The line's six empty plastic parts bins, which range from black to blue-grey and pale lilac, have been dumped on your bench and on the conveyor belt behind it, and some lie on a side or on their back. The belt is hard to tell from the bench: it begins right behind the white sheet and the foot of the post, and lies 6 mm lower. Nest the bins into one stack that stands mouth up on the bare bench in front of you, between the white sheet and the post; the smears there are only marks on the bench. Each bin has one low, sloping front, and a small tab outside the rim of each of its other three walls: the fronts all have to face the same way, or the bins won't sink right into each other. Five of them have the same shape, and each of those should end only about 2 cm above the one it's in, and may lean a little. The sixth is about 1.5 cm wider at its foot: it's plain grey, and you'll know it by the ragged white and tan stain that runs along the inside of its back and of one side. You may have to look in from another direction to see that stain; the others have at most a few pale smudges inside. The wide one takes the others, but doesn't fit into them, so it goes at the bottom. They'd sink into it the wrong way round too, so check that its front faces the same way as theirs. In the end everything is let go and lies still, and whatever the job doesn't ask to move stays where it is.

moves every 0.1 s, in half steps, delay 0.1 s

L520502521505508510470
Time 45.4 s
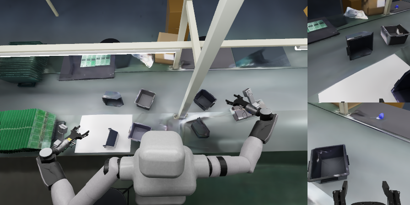C567 R639768374459559570586498552070e623734260 L377769318538558572588500453071e403716209

L542504540510516519470
L558504550513522522480
L558506550515522523495
L558504548515522523500
L558504548513522522500e485494518
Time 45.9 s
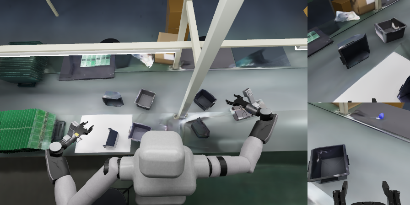C567 R639768374459559570586498552070e623734260 L390771330538558572576526440041e401717212

L558504548513520522500e481494521
L561508547515522523500
L562506545515522523500
L562504545515522523500
L562504545517522522500
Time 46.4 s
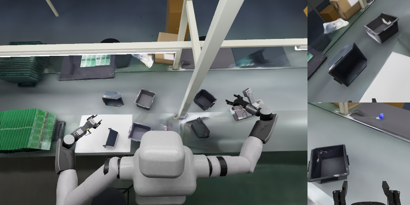C567 R639768374459559570586498552070e623734260 L403773342538557573556549433041e397717218

L562506544517522522500
L562506544517524522500
L563506542517524522500
L563506542519524522500
L564506540520526521500
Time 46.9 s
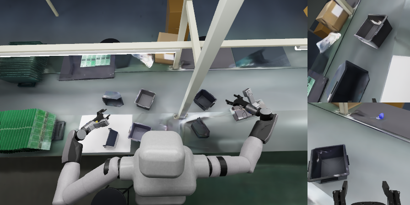C567 R639768374459559570586498552070e623734260 L418775353541553574530569434041e392717227

L563504537520526521500
L557506535519526522500
L557504531522526521500
L553502529522526521500
L554504527520526521500
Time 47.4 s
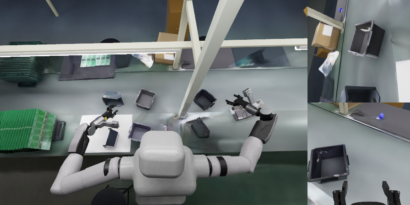C567 R639768374459559570586498552070e623734260 L430776360547548574503583444041e389718237

L551500529521526519500
L550500526521526519500
L547500527521526519500
L548498525519528516500
L547496527519528516500
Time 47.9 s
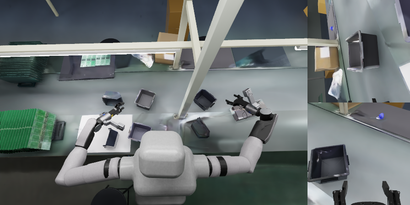C567 R639768374459559570586498552070e623734260 L443777366557545569475589462041e390724246

L546496526519528516500
L546496524518528515500
L543498523517528517500
L541496522517530517500
L540496520515530517500
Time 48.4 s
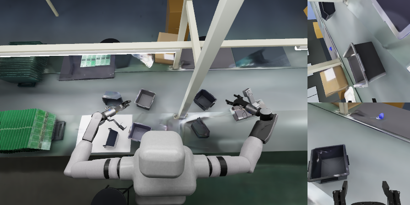C567 R639768374459559570586498552070e623734260 L453778371566545560453587486041e394731256

L538496517515530517500
L539496515512530518500
L538498513512530518500
L538496513512530518500
L537500510510532519500
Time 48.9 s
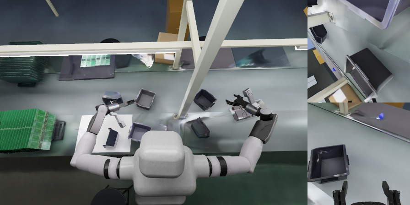C567 R639768374459559570586498552070e623734260 L462779373573551546438578511041e397733268

L536496507510532519500
L534496507510530519500e502476555
L533500504512530520500e500470554
L526502504511532521500
L525500503511532521500
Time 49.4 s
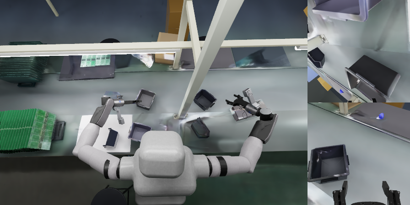C567 R639768374459559570586498552070e623734260 L470780374573562530432564536041e400730281

L527498502512532520500
L524498499511532517500
L522500498511532517500e509460549
L520500499511534517500e509456549
L515500499510534519500
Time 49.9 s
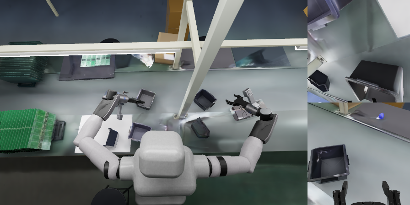C567 R639768374459559570586498552070e623734260 L476781373568572513438547564041e403722293

L513498501511534517500
L513498499511534515500
L510500497511534515500
L510500497512534513500
L507500498512534513500e516452536
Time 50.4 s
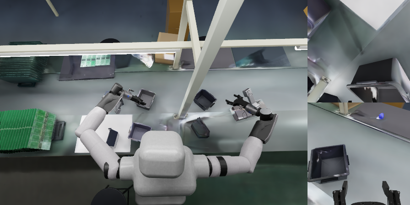C567 R639768374459559570586498552070e623734260 L479781372561579502454533583041e407714302

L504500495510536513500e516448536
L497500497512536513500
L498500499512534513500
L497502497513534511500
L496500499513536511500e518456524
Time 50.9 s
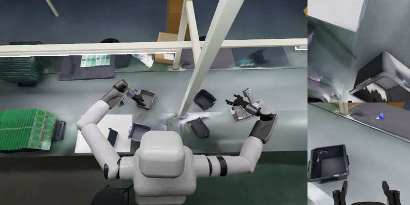C567 R639768374459559570586498552070e623734260 L479781370551586492484519597041e411705309

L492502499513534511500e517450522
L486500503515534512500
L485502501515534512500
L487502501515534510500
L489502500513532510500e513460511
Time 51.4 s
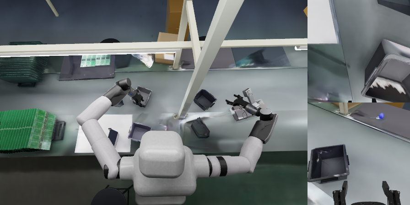C567 R639768374459559570586498552070e623734260 L476782371540591489513506599041e414697312

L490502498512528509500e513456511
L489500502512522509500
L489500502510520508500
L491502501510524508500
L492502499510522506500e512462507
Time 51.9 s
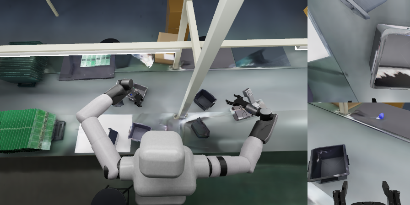C567 R639768374459559570586498552070e623734260 L474782371532594490532499595041e416692314

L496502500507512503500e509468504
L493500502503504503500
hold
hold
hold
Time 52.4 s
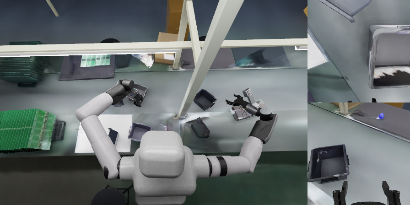C567 R639768374459559570586498552070e623734261 L473783371530595492536497593041e418688315

hold
R498508512505492487470 L480498518498500499500
R497518525508482473470 L459498538496500499500
R496520533510478469480 L447500548
R498516533510478469500e514474525 L448502546500500500500e527496515
R496516533509480471500e515472523 L447504544e532496517
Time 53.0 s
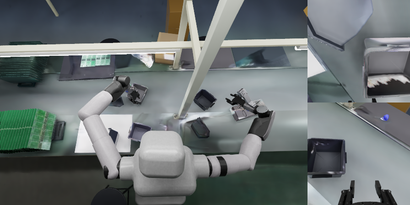C567 R638772380461562569575477562041e624733265 L465782378532594490538497593041e421690316

R498520527508478469500 L438508544502502505500
R497520529510478469500 L461530530
R497516531511478472500 L487556512
R495516530511478472500 L500560500499502502483e532526512
R495516530511478472500 L503552497499502502483e528518511
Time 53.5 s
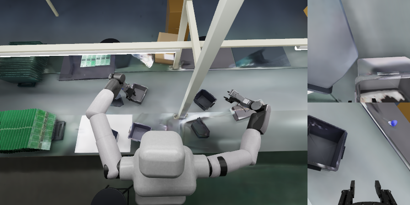C567 R638778386465566567551454573041e624729271 L458790385531595491539497592035e427694320

R495516530511476472500 L496528499499500502466
R495516530511476472500 L497510497500500500474
R493514529511478472500 L498502499500500500487
R492514527510476474500
R491514524510474474500 L498480499
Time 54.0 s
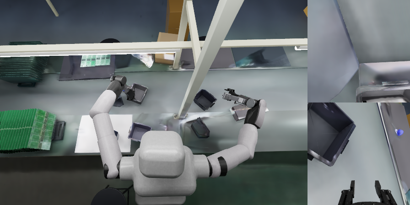C567 R636783393469569565520437575041e622729278 L458794385530595490539497592002e429694320

R492512525510476474500 L501458498
R489512524510476474500 L521458485500492500499
R489512522510474474500 L544472470498486499499
R488510519510474474500 L556484455497486497499
R489508517509474476500 L554488455499484497499
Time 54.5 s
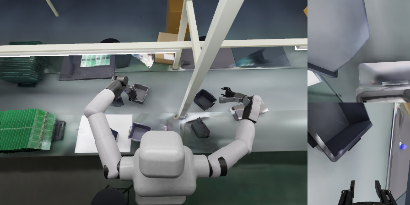C567 R635786398471571565485430570041e620727285 L466787379531595492532498595002e425687318

R486510514508472475500 L553492452498484499499
R488508515508474475500 L554492450498486499499
R486504514508472475500 L553492452501486498499
R486504509508472475500 L553492452501486498499
R486502509507472477500 L554494450501486498499
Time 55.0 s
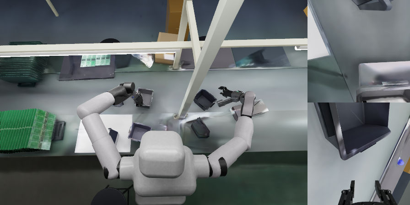C567 R632789401472573563453433557041e619725289 L479786367532595496517498598002e420682315

R487502506505470476500 L554494450501486498499
R489498506505470476500 L552494449500486500499
R486496503504470478500 L552492449500486500499e486510492
R487494499502470479500e505470515 L553492448501486498499e485516494
R490492498502468479500e505466515 L553494446499486497499
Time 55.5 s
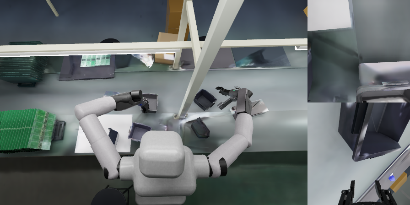C567 R627789401470577556424445535041e619720293 L493785354533594502502497600002e418682314

R494490498501466477500 L551496445500486500499
R493488497500468478500 L551496447500488500499
R489486496499468480500 L550496442500488500499
R487486495499466480500 L550496442500488500499
R487486495499466480500 L552496439499490497499
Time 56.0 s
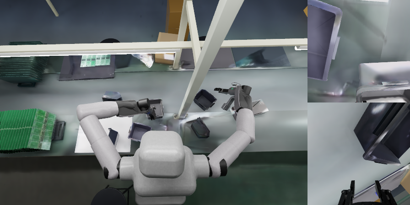C567 R625787399470583546408461510041e619713297 L505784341532595507488497599002e418687315

R486486492496468481500 L551496440499488497499
R484488492496466483500 L547498441500488500499
R483488493498468484500 L543498444500492500499
R493490497498480489500 L530498460498496499499
R490490492497478490500 L514498482e514486508
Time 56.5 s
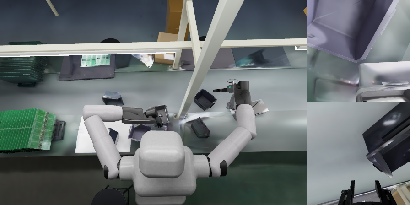C567 R622785397470588537405473488041e618708300 L514784329531595509480497598002e420692316

R490492487497470486500 L503500497e510472506
R485492488496464483500 L499498504
R485492490495464485500
R485492488495464485500
R491492486495464485500e492464516
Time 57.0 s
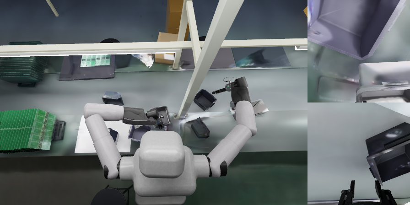C567 R619784392473594523411484458041e616703304 L514784329531595509480497598002e422689317

R488494487496466488500e488464519 Le509480504
R496492488494472487500 Le509476504
R495494490495478492500
R494496498497488497500
R497498497497488497500
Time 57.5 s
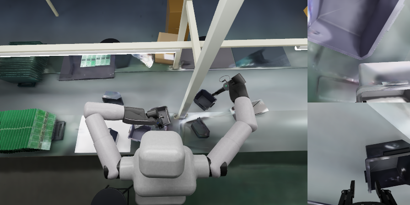C567 R617783390476596514419488442041e614698307 L514783329531595509480497598002e423687317

R497498492498484495500e489478513
R495498492496482494500e489474513
R504496491495482490500 Le507484503
R499496497498490495500 Le507484503
hold
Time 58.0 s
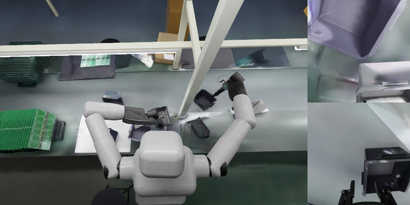C567 R617783388479597509427490432041e612696309 L514783329531595509480497598002e424686318

hold
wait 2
R494518498 L516502481500494500499
R489538496 L530502460500490500499
R485548494 L541500445498490499499
R489546496 L540498447498490499499
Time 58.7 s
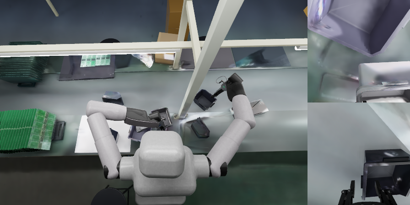C567 R615789387479597509427490432041e611697309 L518784323530595511473498596002e427688319

R492538499500500500483 L535506455500492500499
R494534498500500500483e485512511 L529514460499494502499
R496520499500500500466e487504510 L516526474
R505508498499500497475 L510532487
R503498503500500500488 L501532498e502532501
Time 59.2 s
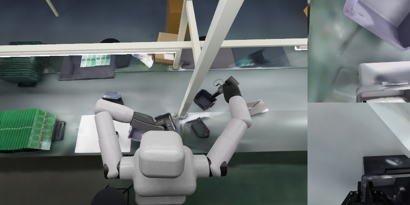C567 R614795387479597509427490432002e609699310 L524788315529595512468498595002e434693322

L499530497e498532499
R498480499 L498516499500498500539
R499460497 L497504501500498500539
R501442486506502507499 L498478499500498500530
R499440470509504514499 L498458495500498500511
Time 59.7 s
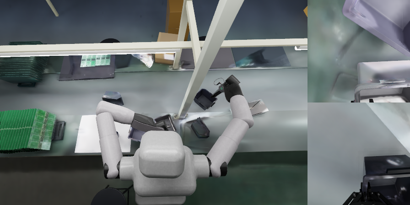C567 R613789386477597509428490432002e613696307 L524790314529595511468498595038e433695322

R500442457511506517499 L487444501502502501500
R496444455509504516499 L474440505499508502500
R495444453509504514499 L457456516498516506500
R495446453509504514499 L443472525499522508500
R493448452509502514499 L433486528498524512500
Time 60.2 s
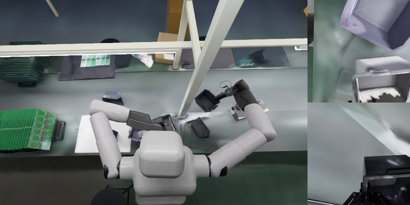C567 R612776374465592517427485434002e627689288 L517779316526596507479499598040e427687319

R493450452510502513499 L432490527497524514500
R492450450508502512499 L432494527496522516500
R492450450508502512499 L430496526496522516500e497432486
R487452450508502512499 L430500526496522516500e510416487
R486454447506502511499 L427502534499524519500
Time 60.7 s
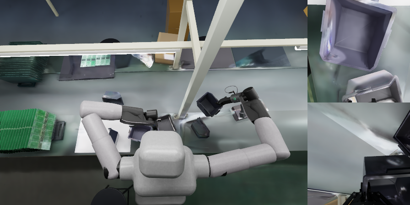C567 R610765360457587523427482434002e635691268 L500777321515599498502502600040e422678315

R481460445505500508499 L428508530497524518500
R478462446505500508499 L431512529493524517500
R470470445503500508499 L432516527493524517500
R468474445503500508499 L433520530493524517500
R464480443501498509499 L459512516496512509500
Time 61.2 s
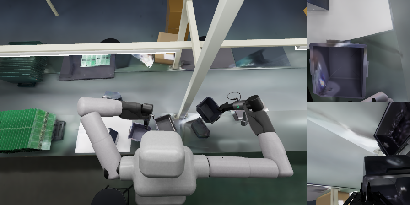C567 R603757344451583525429478433002e636697250 L482781328499600490526510596040e425667314

R463484445500498506499 L484504509e489514500
R459490445498496506499 Le482522502
R457492445498496506499e493490457 L501502496
R457498445496496505499e494480461
R459510439492496503499
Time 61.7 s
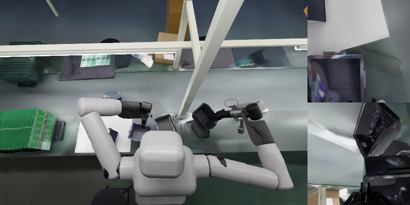C567 R592755331446581522432474431002e635698239 L481781328498600490526510596040e425668314

R455514444490496503499
R455514450492496503499
R449516454492494505499e497478486 Le491514501
R448520456490496505499e500472494 Le491514501
R446526462487496501499
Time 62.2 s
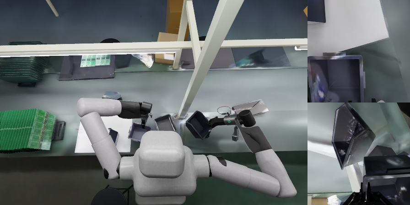C567 R580759320443581514436467431002e634696236 L481781328498600491526510596040e424669314

R441526470487496501499
R436524483489496502499
R433524491488498504499
R434524500489498502499
R434524504489498502499
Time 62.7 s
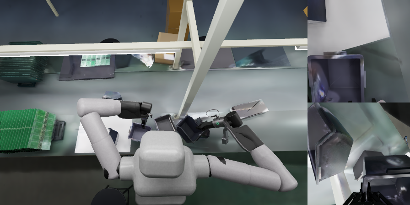C567 R564765317442581505437458435002e636695245 L481781328498600491526510596040e424669314

R433522506489500500499
R437522508490500498499
R462512504494498500499
R466510506494500498499
R463510513493506495499
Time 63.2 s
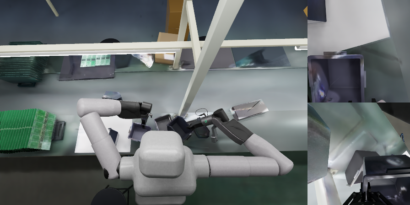C567 R553768319442582501435455439002e636694258 L481781328498600491526510596040e424670314

R460510508493504495499
R477508504
R481504504498502495499
R481502505497506492499
R477500504497504492499
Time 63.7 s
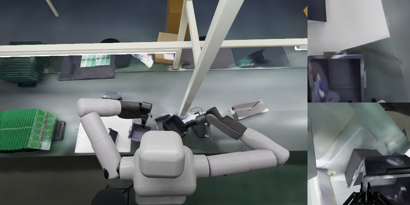C567 R546770320446584500430456444002e635693267 L481781328498600491526510596040e424670314

R481500505498502495499
R485498505500502496499e495508519
R489498506e497508514
R487502499499502497499
R489502502497502497499
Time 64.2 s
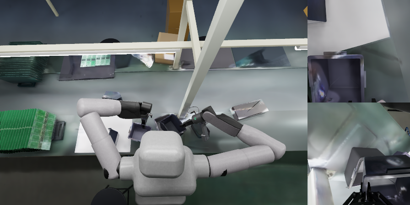C567 R543770322450587500427458446002e634694273 L481781328498600491526510596040e424670314

R487500501499502497499
R492500503
R496500500
hold
hold
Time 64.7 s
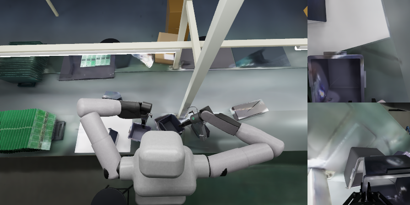C567 R541770322453588501424460449002e632693279 L481781328498600491526510596040e424670314

hold
R484498507501510487499
R470498512502518477499
R463494511506518474499
R472494513508520475500
R477490515511518476499
R480490518511518476499
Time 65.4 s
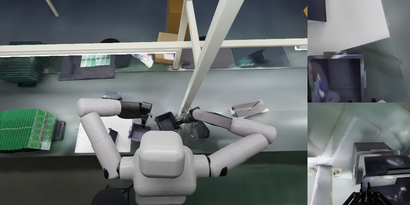C567 R535769326473595513409479463002e627691290 L481781328498600491526510596040e424670314

R484518513509514482499 L498518499
R488546508506508490499 L499538497
R496560499 L498546495
R500558496 L498544493
R500550496 L500536496497500501484
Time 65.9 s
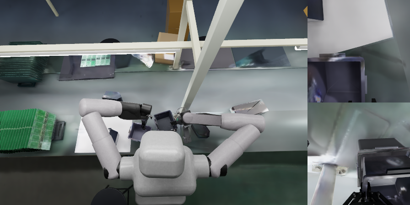C567 R533780328483597520405489469002e620692301 L481790328498600490525510596038e425674316

R501544496 L500532496497500501484
R501536498 L500518500500502500466
R499532497 L500508500500502500474
R499516497498500499540 L501502503500500500487
R501504498498500499540
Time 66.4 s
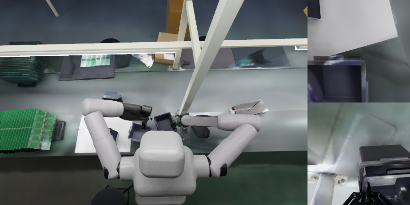C567 R533786327483597519405489469020e619694301 L481793327498599490526511596002e425676316

R502478501500498500530 L500478500
R501458503503498499510 L500456500
R514448497497502501500 L503446499500482494499
R528450487490506505500 L505448498502466490499
R549470485480514507500 L506454496500462489499
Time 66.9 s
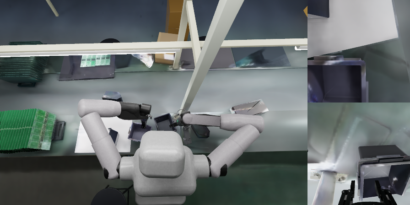C567 R536778325482597514405487471040e622692297 L481784326502599489514511598002e420674313

R557490481473520509500 L510456495498464489499
R564498484472524511500 L511460500499464487499
R567496488474526511500 L511464500499464487499
R571492495477530510500 L511466500496464488499e468500472
R570490502479532511500 L513466501496464488499e473492475
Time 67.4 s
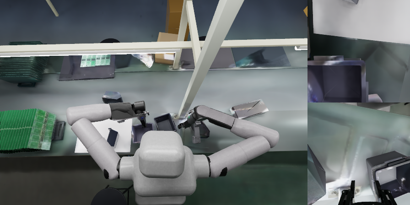C567 R551776319474596494404473494040e631691282 L484774325516598489482514597002e409676306

R567486515481534510500 L512468509498464489499
R564482529483536506500 L512470507497464490499
R557476541485534505500 L512476507497464492499e488488482
R552474548484534507500 L513480505497464492499e495474485
R551474552487534506500 L510484513497462497499
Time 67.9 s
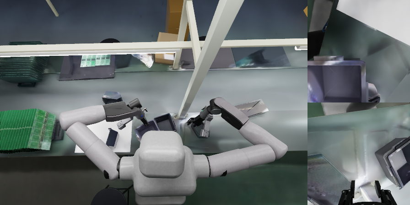C567 R565770325463592487409468527040e634691273 L488768326528596493453520586002e404675302

R549476556488532504500 L511488511496462499499
R547480555487532506500 L513492511498464499499
R547484557487530506500 L516494508497464501499
R550498554486530503500 L517496507497464503499
R551510552485528501500 L516498508498464506499
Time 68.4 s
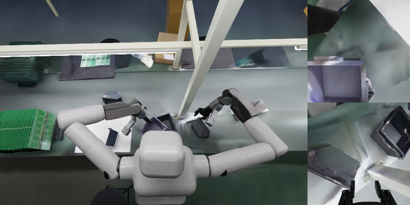C567 R576766339455588487422469554040e633691276 L492766328530596499426523563002e406670301

R551530539483524500500 L515498506498464506499
R549544528483522500500 L515498506498464506499
R541558516480518496500 L515498506496464505499e515496512
R532564510478518496500e478498551 L516498504496464505499e516502515
R521564502477514498500e473498554 L513498501499480504499
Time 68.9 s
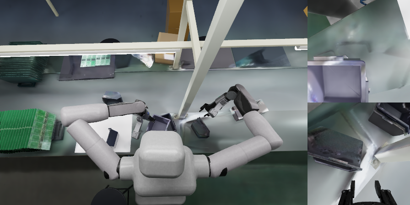C567 R587778345452586480435481574040e629691286 L496765330524597505408521532002e411666304

R518554498481512495500 L505498498
R511546498483510495500
R505528498488506498500
R506524496489504496500
R503522497488504498500e481498527
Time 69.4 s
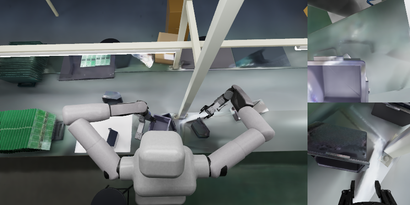C567 R588786345453584473440492580040e624692294 L496765329523597506407520531002e412666304

R506524496490504498500e481500527
R507520498493504495500
R504514500494504498500
R503512499494502500500
R505514498494502498500
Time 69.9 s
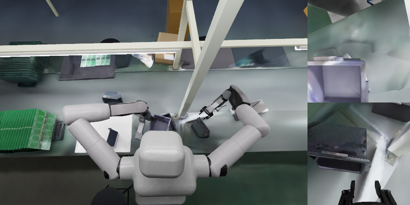C567 R589790345453583469442498582040e621693299 L496765329523597506407520531002e412666304

R503514497494502498500
R501512496494502498500
R503510497
R503506499
hold
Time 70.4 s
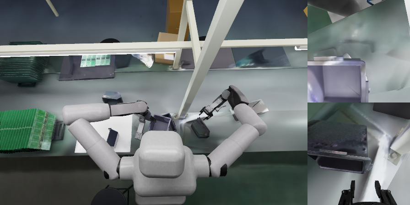C567 R589792344454582467443501582040e620694300 L496765329523597506407520531002e412666305

hold
hold
R487512489498502499500 L507500503497484501499
R473524476 L514498503497468503499
R466526472 L516496504496464505499
R470524473 L514496503496466505499
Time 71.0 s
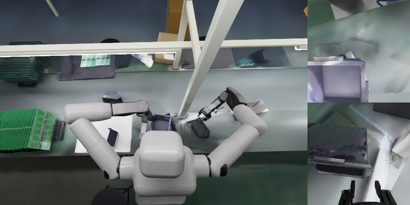C567 R584796341454583467444502583040e621695300 L498765330520598507402519509002e415665307

R474520479499500502484 L515496506496466505499e518508515
R478518481499500502484 L516496504496464505499e515512517
R487510489500500500466 L519498501495464502499
R496504494500500500474 L516498502496464505499
R502500501500502500487 L514518503496470505499
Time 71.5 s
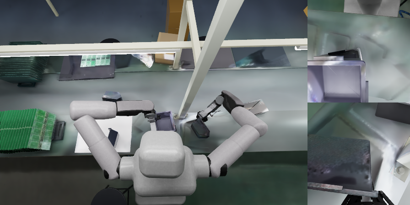C567 R581799337454582466443502582002e621695299 L502764330513599509403515478002e420666310

L512540502497478503499
R501478503 L504558500497488503499
R499456502 L501564498
R490444505517496507499 L501556498
R483444504531494514499e545486428 L499548497e501540513
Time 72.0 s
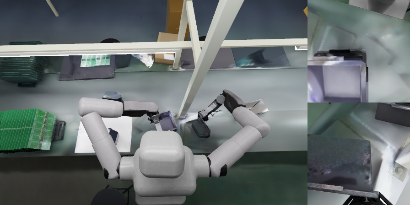C567 R580793337454583469443499582002e624693294 L503776331510599509406512469002e425671315

R482444502536494518499e548494416 L498540499e498536510
R482448502537494516499 L499536497
R481452499535494514499 L499520502500498500539
R481452499535492514499 L500506500500500500539
R482456497535492514499 L501480498500500500530
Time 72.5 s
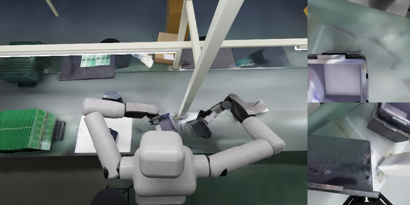C567 R576780337444583494439464570002e634692273 L503781331510599509406512469034e424675316

R484458496536492512499 L500458494498498499511
R484462492537492510499 L486446503501504496500
R484464492537492510499 L472444513507512492500
R483468489536490512499 L452462524511520487500
R485470488535488509499 L440480528515526484500e406514438
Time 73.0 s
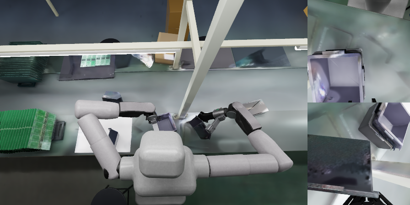C567 R573773335437576514437439548002e636695255 L497770333518598513404520482040e414673307

R485470483533488509499 L429496528515526484500e404530428
R486468482535486509499 L433504523515526484500
R483466478533484509499 L430512520514526486500
R477464476531482510499e493504452 L429514517516528487500
R469460479531480510499e493500463 L426516514518526488500e433552412
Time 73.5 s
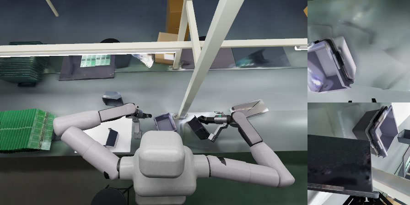C567 R569765331430566525437425520002e635698243 L483771339533592520406532510040e396678291

R467464474527478508499 L425518510517524489500e443556409
R463460475526476510499 L427518506517524489500
R459458478526474510499 L427516506518526492500
R459456480525472508499 L424516503517526496500
R459454480523472507499e502490505 L425516501514524497500
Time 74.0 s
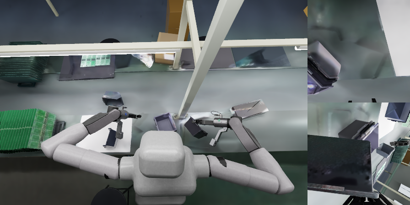C567 R560756324420556522441420488002e634699238 L465773342546585526415533542040e385687272

R460454480523470507499e505482515 L425514501513524499500
R460462476519468505499 L423514500515526499500
R459464478517468505499 L423514500515526499500
R460464482520466504499 L424514503514526501500
R459470484520466504499 L425516501514528501500
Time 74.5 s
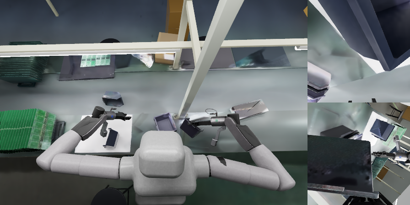C567 R549746318413548506454423455002e636697244 L446776343554580525432524570040e383691261

R457476483520466504499 L425518501514530501500
R457484483520468504499 L423522498514530503500
R458488481520468504499 L424522496514532503500
R459494480522468504499 L425522494514532503500
R459498480524468505499 L425524494511532504500e502508516
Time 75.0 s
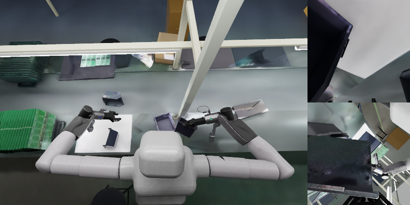C567 R540743315412546492471432433002e636695253 L430779343560578520455512588040e383691261

R460502476524470505499 L428526491510534506500
R461504474524472505499 L431528490511534504500
R461506474524472505499 L439530480509536504500
R461506474526472506499 L441532475507536505500
R463508475526472504499 L455534461504536501500
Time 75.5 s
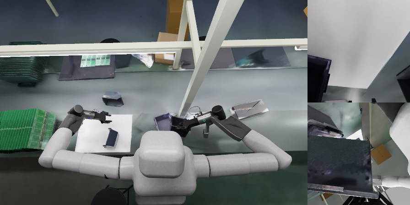C567 R529745309414546480495452412002e636693264 L414785339563578507490500599040e384693268

R464510475526474504499 L465534452504536501500
R469510481525476503499 L475530447500534500500
R475512486521482502499 L484522453496528499500
R482510491519486501499e496508516 L489516461496522500500
R488506491510492502499e499510508 L493512474497512501500
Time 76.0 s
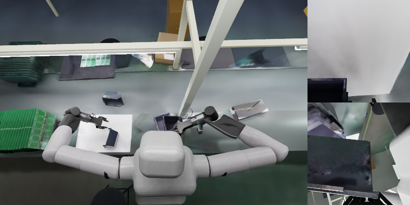C567 R524747306417550476510470405002e635692270 L410790330563577492515499599040e385694272

R491506495508494501499 L493508478496510499500
R494508500511492500499 L492506476496512499500
R493504502511494500499 L492506477496512500500
R496504500508496501499 L493506480496510500500
R496504500506496500499 L493504484497508501500
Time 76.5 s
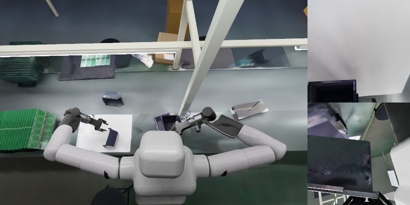C567 R522749306418551475515478404002e634693272 L408791325563576484525500597040e386694274

R496504500506496500499 L493504484497506501500
R496504500506496500499 L495504485498506499500
R496504500506496500499 L495504485496506499500
R496504500504496500499 L495504485496506500500
L495504490
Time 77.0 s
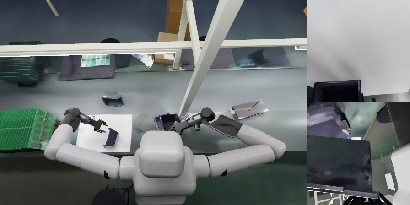C567 R521750306419553475518482403002e634693273 L408791323562576480530501596040e386694275

L496504494
L498504495
L496504494
L497502497
hold
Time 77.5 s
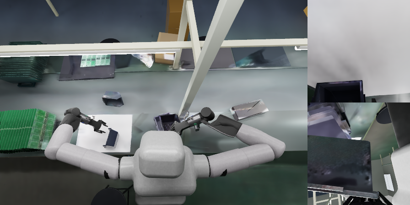C567 R521750306419553475518482403002e634693274 L408791322562576479530502595040e386695275

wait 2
R498510506514496497499 L516512493
R493522512527490496499 L532524489
R487524510533486493499 L541526484
R486524509533488492499 L538522485
R483524506531488491499 L533518487501500498484
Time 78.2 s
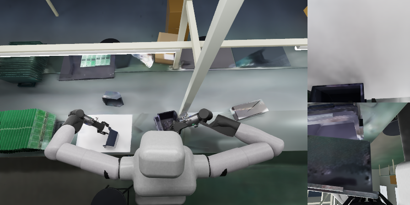C567 R519756310424563484526506404002e633693277 L415796320562576479530502595038e386695274

R481528505531490491499 L530514490501500498484
R484542502522492493499 L516508493500498500466
R490556498512494496499 L505502498500500500474
R496562500 L500500500500500500487
R498558499
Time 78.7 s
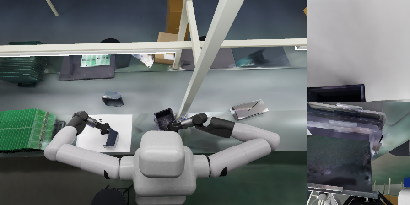C567 R517768312428568490531520407002e631694283 L418798319562576479530502595002e385695273

R501550498 L502480501
R501544498 L502458501
R501536498e489494522 L529458513494486498500
R501532498e489490524 L557470524489472496500
R502514501500500500539 L570478519486470499500
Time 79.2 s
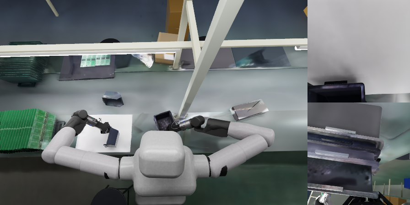C567 R517777311427568490531519407006e629694286 L425791320565574482518509598002e385693270

R501502503500500500539 L569478516485472501500
R509480499501500498530 L570474514485474501500
R516464498501500498510e511474478 L568472514482472502500
R523448501e517474462 L569470510481472504500
R532442506499500502500 L570468508483474506500
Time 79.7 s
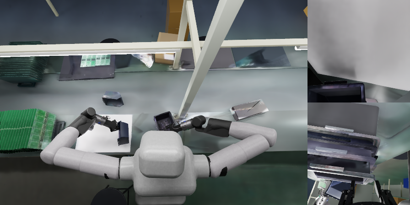C567 R519772311428569489532518407040e631692283 L440787323566573486493525597002e384692269

R538442513497504507531 L568466507483474504500
R541446516496504509531 L568466507481474504500
R547450516496506509520 L567466505481474505500
R549452517496506509500 L568466503480474507500
R551454513498506510500 L566464500480474507500
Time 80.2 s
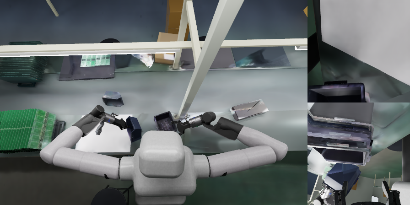C567 R531758312422562487528516405070e635692266 L458778324565575489465542583002e385691270

R552456514502506507500 L567462498480474507500
R554456510502506505500 L565460498480474507500
R553456508505506504500 L564460495480476507500
R554456506507506503500 L560458494479476509500e507504522
R554456506506506502500 L559456493477478510500e507504526
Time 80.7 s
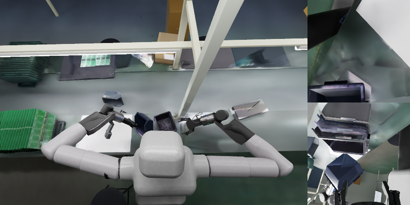C567 R544747313420559492525520405070e636696251 L474769323562578490442554561002e386690275

R551456507506504500500 L556456489476478508500
R551456507508504497500 L553458491475478510500
R530472505505504498500 L540464492479482511500
R511488504e500486494 L527472496486490509500
Re502480501 L520480497488492508500
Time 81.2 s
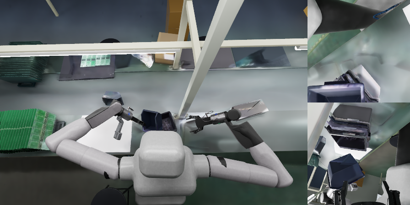C567 R552740315420560496522524406070e636699244 L484761320558580484429559539002e389687282

R501504496 L517484500491492507500
L514490501491492507500
L513494501491492507500e515468521
L511496500493494506500e516468519
L508496501495496507500
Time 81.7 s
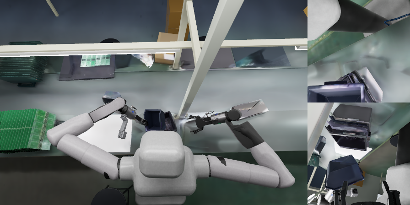C567 R552740314421561496523523405070e636697243 L488758319555581480423558527002e393681287

L508494501495496507500
L508494501493496506500
L508496501494494504500
Re501488503 L504498501
Re501488503
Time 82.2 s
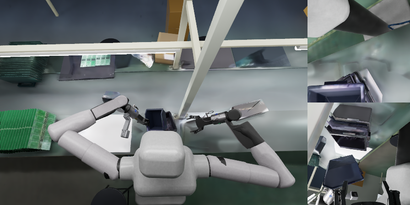C567 R552740314420560496522523405070e636697243 L489758319553582478420556522002e395677290

R499504497
hold
hold
hold
hold
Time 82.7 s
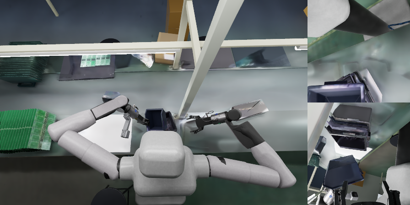C567 R552741314421561496522523405070e636696243 L489757319552582478420556522002e395677291

hold
hold
L514498497490492509500
L528496494478484517500
L529496496477486521500
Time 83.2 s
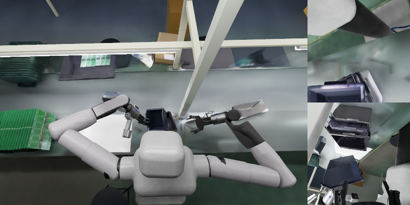C567 R552741314421561496522523405070e636695244 L493756318550583475416554512002e399674294

L527498498476484523500
L527498498476484523500e553478546
L527498496476486523500e550490543
L534496496473484520500
L532496495475486520500
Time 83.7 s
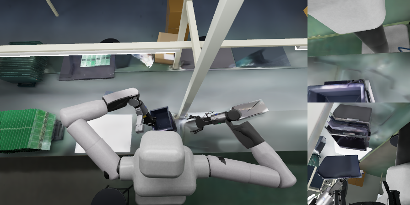C567 R552741314421561496522523405070e636695244 L501755316539583461408537487002e413667305

L529498498476486523500
L529496498474486522500e557500535
L525518501479488520500e550518537
L523540501483492515500
L513554499488496508500
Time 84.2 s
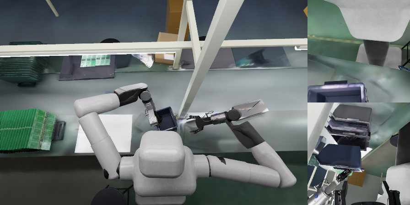C567 R552741314421561496522523405070e636695244 L508759315529580448406515470002e426668314

L503562503
L499556504
L502546501
L502538501
L500534500e495534507
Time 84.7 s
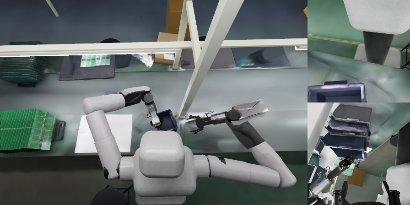C567 R552741314421561496522523405070e636695244 L508771316528580447406513470002e429674318

L500518500500500500540e492526503
L502504501501500498540
L500478504500500500530
L499460504498500499511
L488450519503500499500
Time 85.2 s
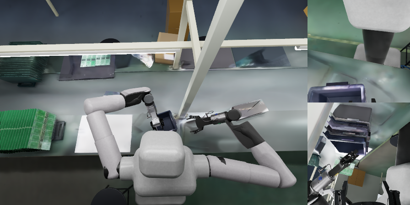C567 R552741314421561496522523405070e636695244 L507767317529579446406513469040e427675317

L475448527507500498500
L463464539515502499500
L455482545522502500500
L448496546522502500500
L448500546522500500500
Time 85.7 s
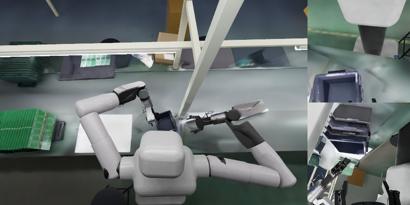C567 R552741314421561496522523405070e636695244 L497761327528587458405517473040e421670312

L448506546521500502500
L448506544521502502500
L449512542522502504500
L448514540522502504500
L448518540522502504500
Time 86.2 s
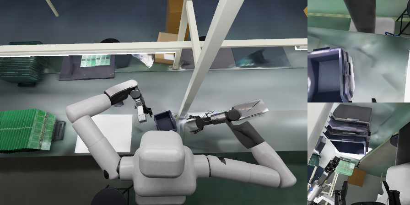C567 R552741314421561496522523405070e636695244 L485764338524594475404519479040e413669307

L448520540522500504500
L449522536522500504500e460526476
L448522535523500507500e458532475
L450522534523500507500
L452522535523502507500
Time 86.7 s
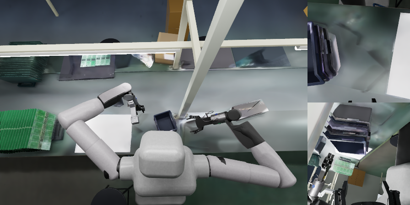C567 R552741314421561496522523405070e636695244 L470770349517599498403517484040e404674301

L450524534523500507500
L448526534522500509500
L446526533522500509500e471530476
L448524534524498509500e472534474
L449526532524496509500
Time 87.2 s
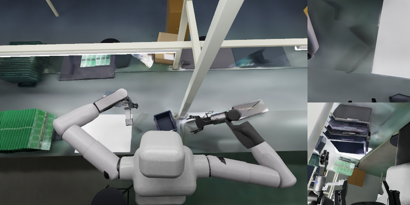C567 R552741314421561496522523405070e636695244 L457775359509598519401511487040e399678296

L452524531524498511500
L448526529525498512500
L446526528525498512500
L448526523524498511500
L458522520520498510500e484532481
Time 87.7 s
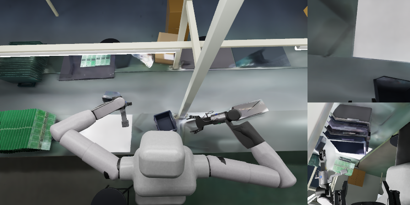C567 R552741314421561496522523405070e636695244 L443780369497590544401502488040e394683290

L467520513514498508500e487532484
L483514506507498503500
L485510505507498503500
L483506511509500504500
L483510506507500503500
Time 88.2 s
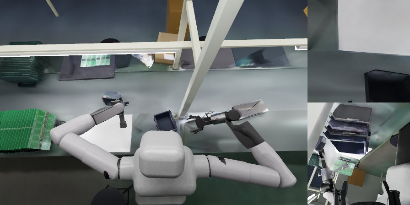C567 R552741314421561496522523405070e636695244 L438782372493585552401500487040e392687288

L483510504505500504500
L486510503505500504500
L488508504
L490508503504498501500
L490506505
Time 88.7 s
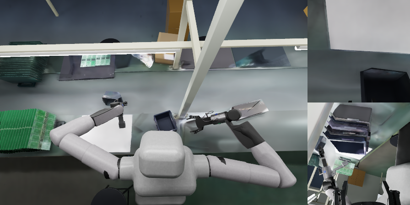C567 R552741314421561496522523405070e636695244 L435783374491582556401498486040e391688287

L489508500503500503500e495514492
L491506501e495514492
L494506498
hold
hold
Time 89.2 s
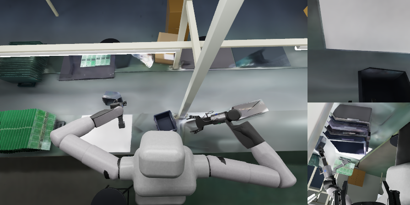C567 R552741314421561496522523405070e636695244 L434784374490581557401497486040e391690287

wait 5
L497510518
L493522536
L495526541
L494524536
L496520533502500501484
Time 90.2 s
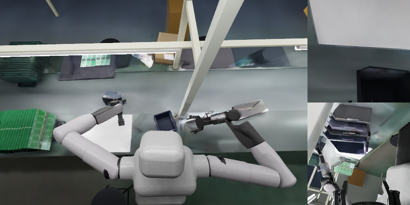C567 R552741314421561496522523405070e636695244 L432788381490581557401497486040e394691291

L497518529502500501484
L501510515500500500466
L502502505500500500474
L502500501500500500486
hold
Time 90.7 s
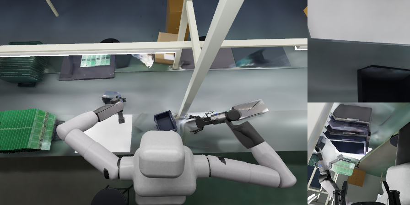C567 R552741314421561496522523405070e636695244 L431791385489581558401497486002e396692294

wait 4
L503480499
L503458499499498497499
L518444492494488487499e486494480
L532442484491480479499e489498483
L545448479488478476499
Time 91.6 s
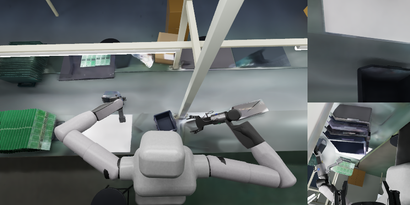C567 R552741314421561496522523405070e636695244 L435782382492585552403504478002e394690292

L545452477486476475499
L547452480488476476499
L545452479488476476499
L545454477486476475499
L543454478485476477499
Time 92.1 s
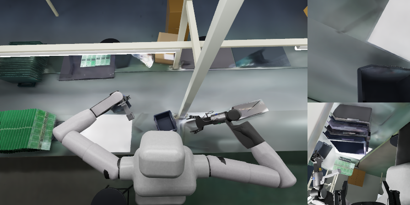C567 R552741314421561496522523405070e636695244 L448771373503593536415521452002e394688291

L543454478485476477499
L547454478488476476499
L547456478486478475499
L544456474483478476499
L541456477485476477499
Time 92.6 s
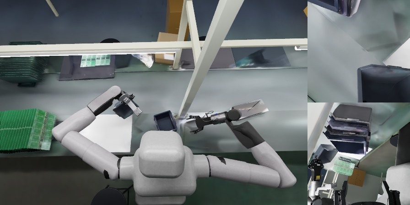C567 R552741314421561496522523405070e636695244 L461761366517596524433529431002e394687291

L544456476485476477499
L544458474483476476499
L544458476483476476499
L544458476483478478499
L544458476483478478499
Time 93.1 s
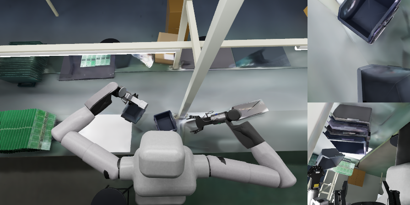C567 R552741314421561496522523405070e636695244 L471752360532594514454528416002e394686291

L544460476483476476499
L544462476482476476499
L544466476481478478499e498492495
L545468477483478478499e498494495
L538474480484478481499
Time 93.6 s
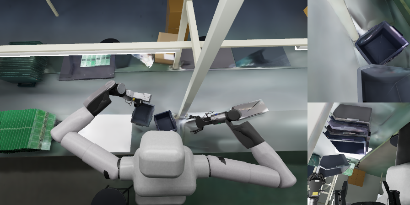C567 R552741314421561496522523405070e636695244 L484743353549587507479519404002e393686290

L533480483485482483499
L527488487488486487499
L516494493495492492499
L511498494496492494499
L514500492494492493499
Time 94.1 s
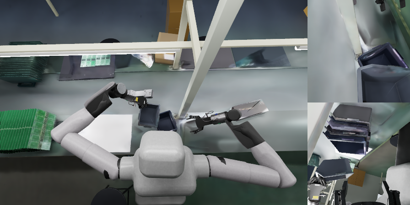C567 R552741314421561496522523405070e636695244 L490740350558582505492512401002e393687290

L514502492496492494499
L510502495496492494499
L510500495496494494499
L508502497497496497499
L508502497497496497499
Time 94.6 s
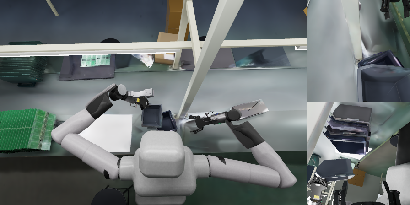C567 R552741314421561496522523405070e636695244 L493741348561579505499508400002e393689290

L510500495498494495499
L508500497
hold
hold
hold
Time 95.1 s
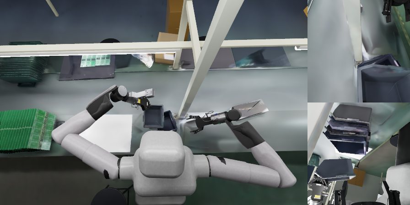C567 R552741314421561496522523405070e636695244 L495741348563577507503506400002e393691290

hold
L520508493492488493499
L540520486484478485499
L548530476482476486499
L550532477482476486499
L551536475484476487499
L547542478483476489499
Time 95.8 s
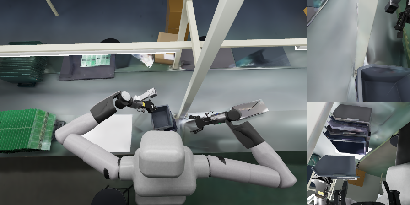C567 R552741314421561496522523405070e636695244 L507748344571570512527490404002e393697290

L533554481488486491499
L519562490493494495499e507544503
L508562497e506540500
L504556501
L501546503
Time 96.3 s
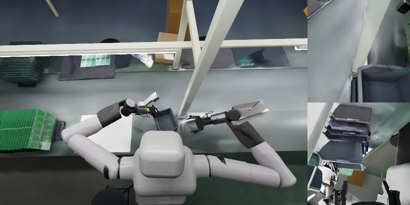C567 R552741314421561496522523405070e636695244 L510760344572568513531485406002e395704291

L500544500
L503536499
L502532501
L503516499500500500539
L501504498500500500539
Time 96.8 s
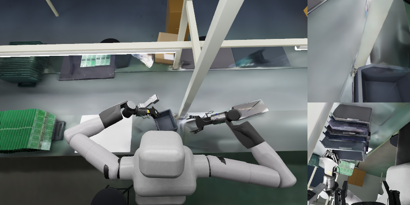C567 R552741314421561496522523405070e636695244 L510768344572568513532485406020e395706291

L494486498500502500530
L486472499500502500511
L478456502
L475448503e483490476
L481444504501500498531e486492480
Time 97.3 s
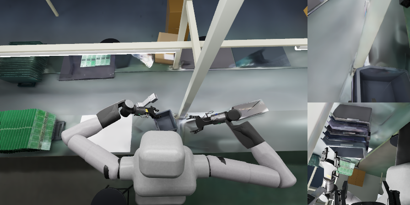C567 R552741314421561496522523405070e636695244 L506761344572569512531484406040e394704289

L489444502501498498530
L494442500500500500520
L499440504502500501505
L505440504
L507440503
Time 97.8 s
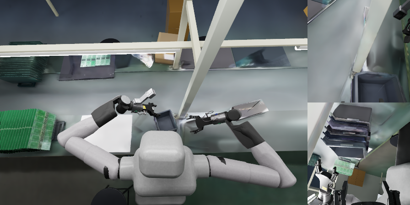C567 R552741314421561496522523405070e636695244 L505746344572568512532483407070e392701288

L507462503
L506486502
hold
hold
hold
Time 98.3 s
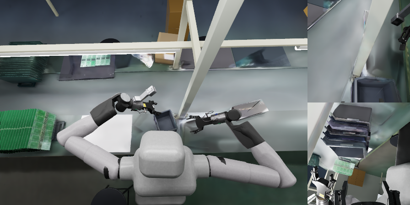C567 R552741314421561496522523405070e636695244 L506742344572568513531484406070e392700288

hold
hold
hold
hold
hold
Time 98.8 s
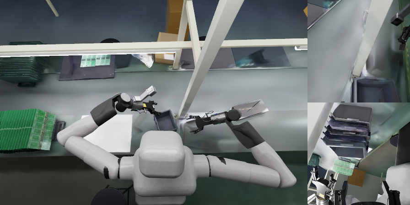C567 R552741314421561496522523405070e636695244 L506742344572568513531484406070e392700288

hold
hold
hold
hold
hold
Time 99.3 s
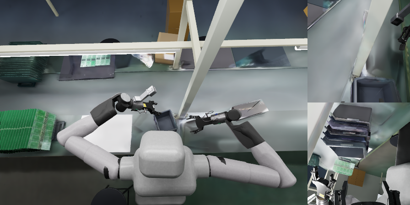C567 R552741314421561496522523405070e636695244 L506742344572568513531484406070e392700288

done
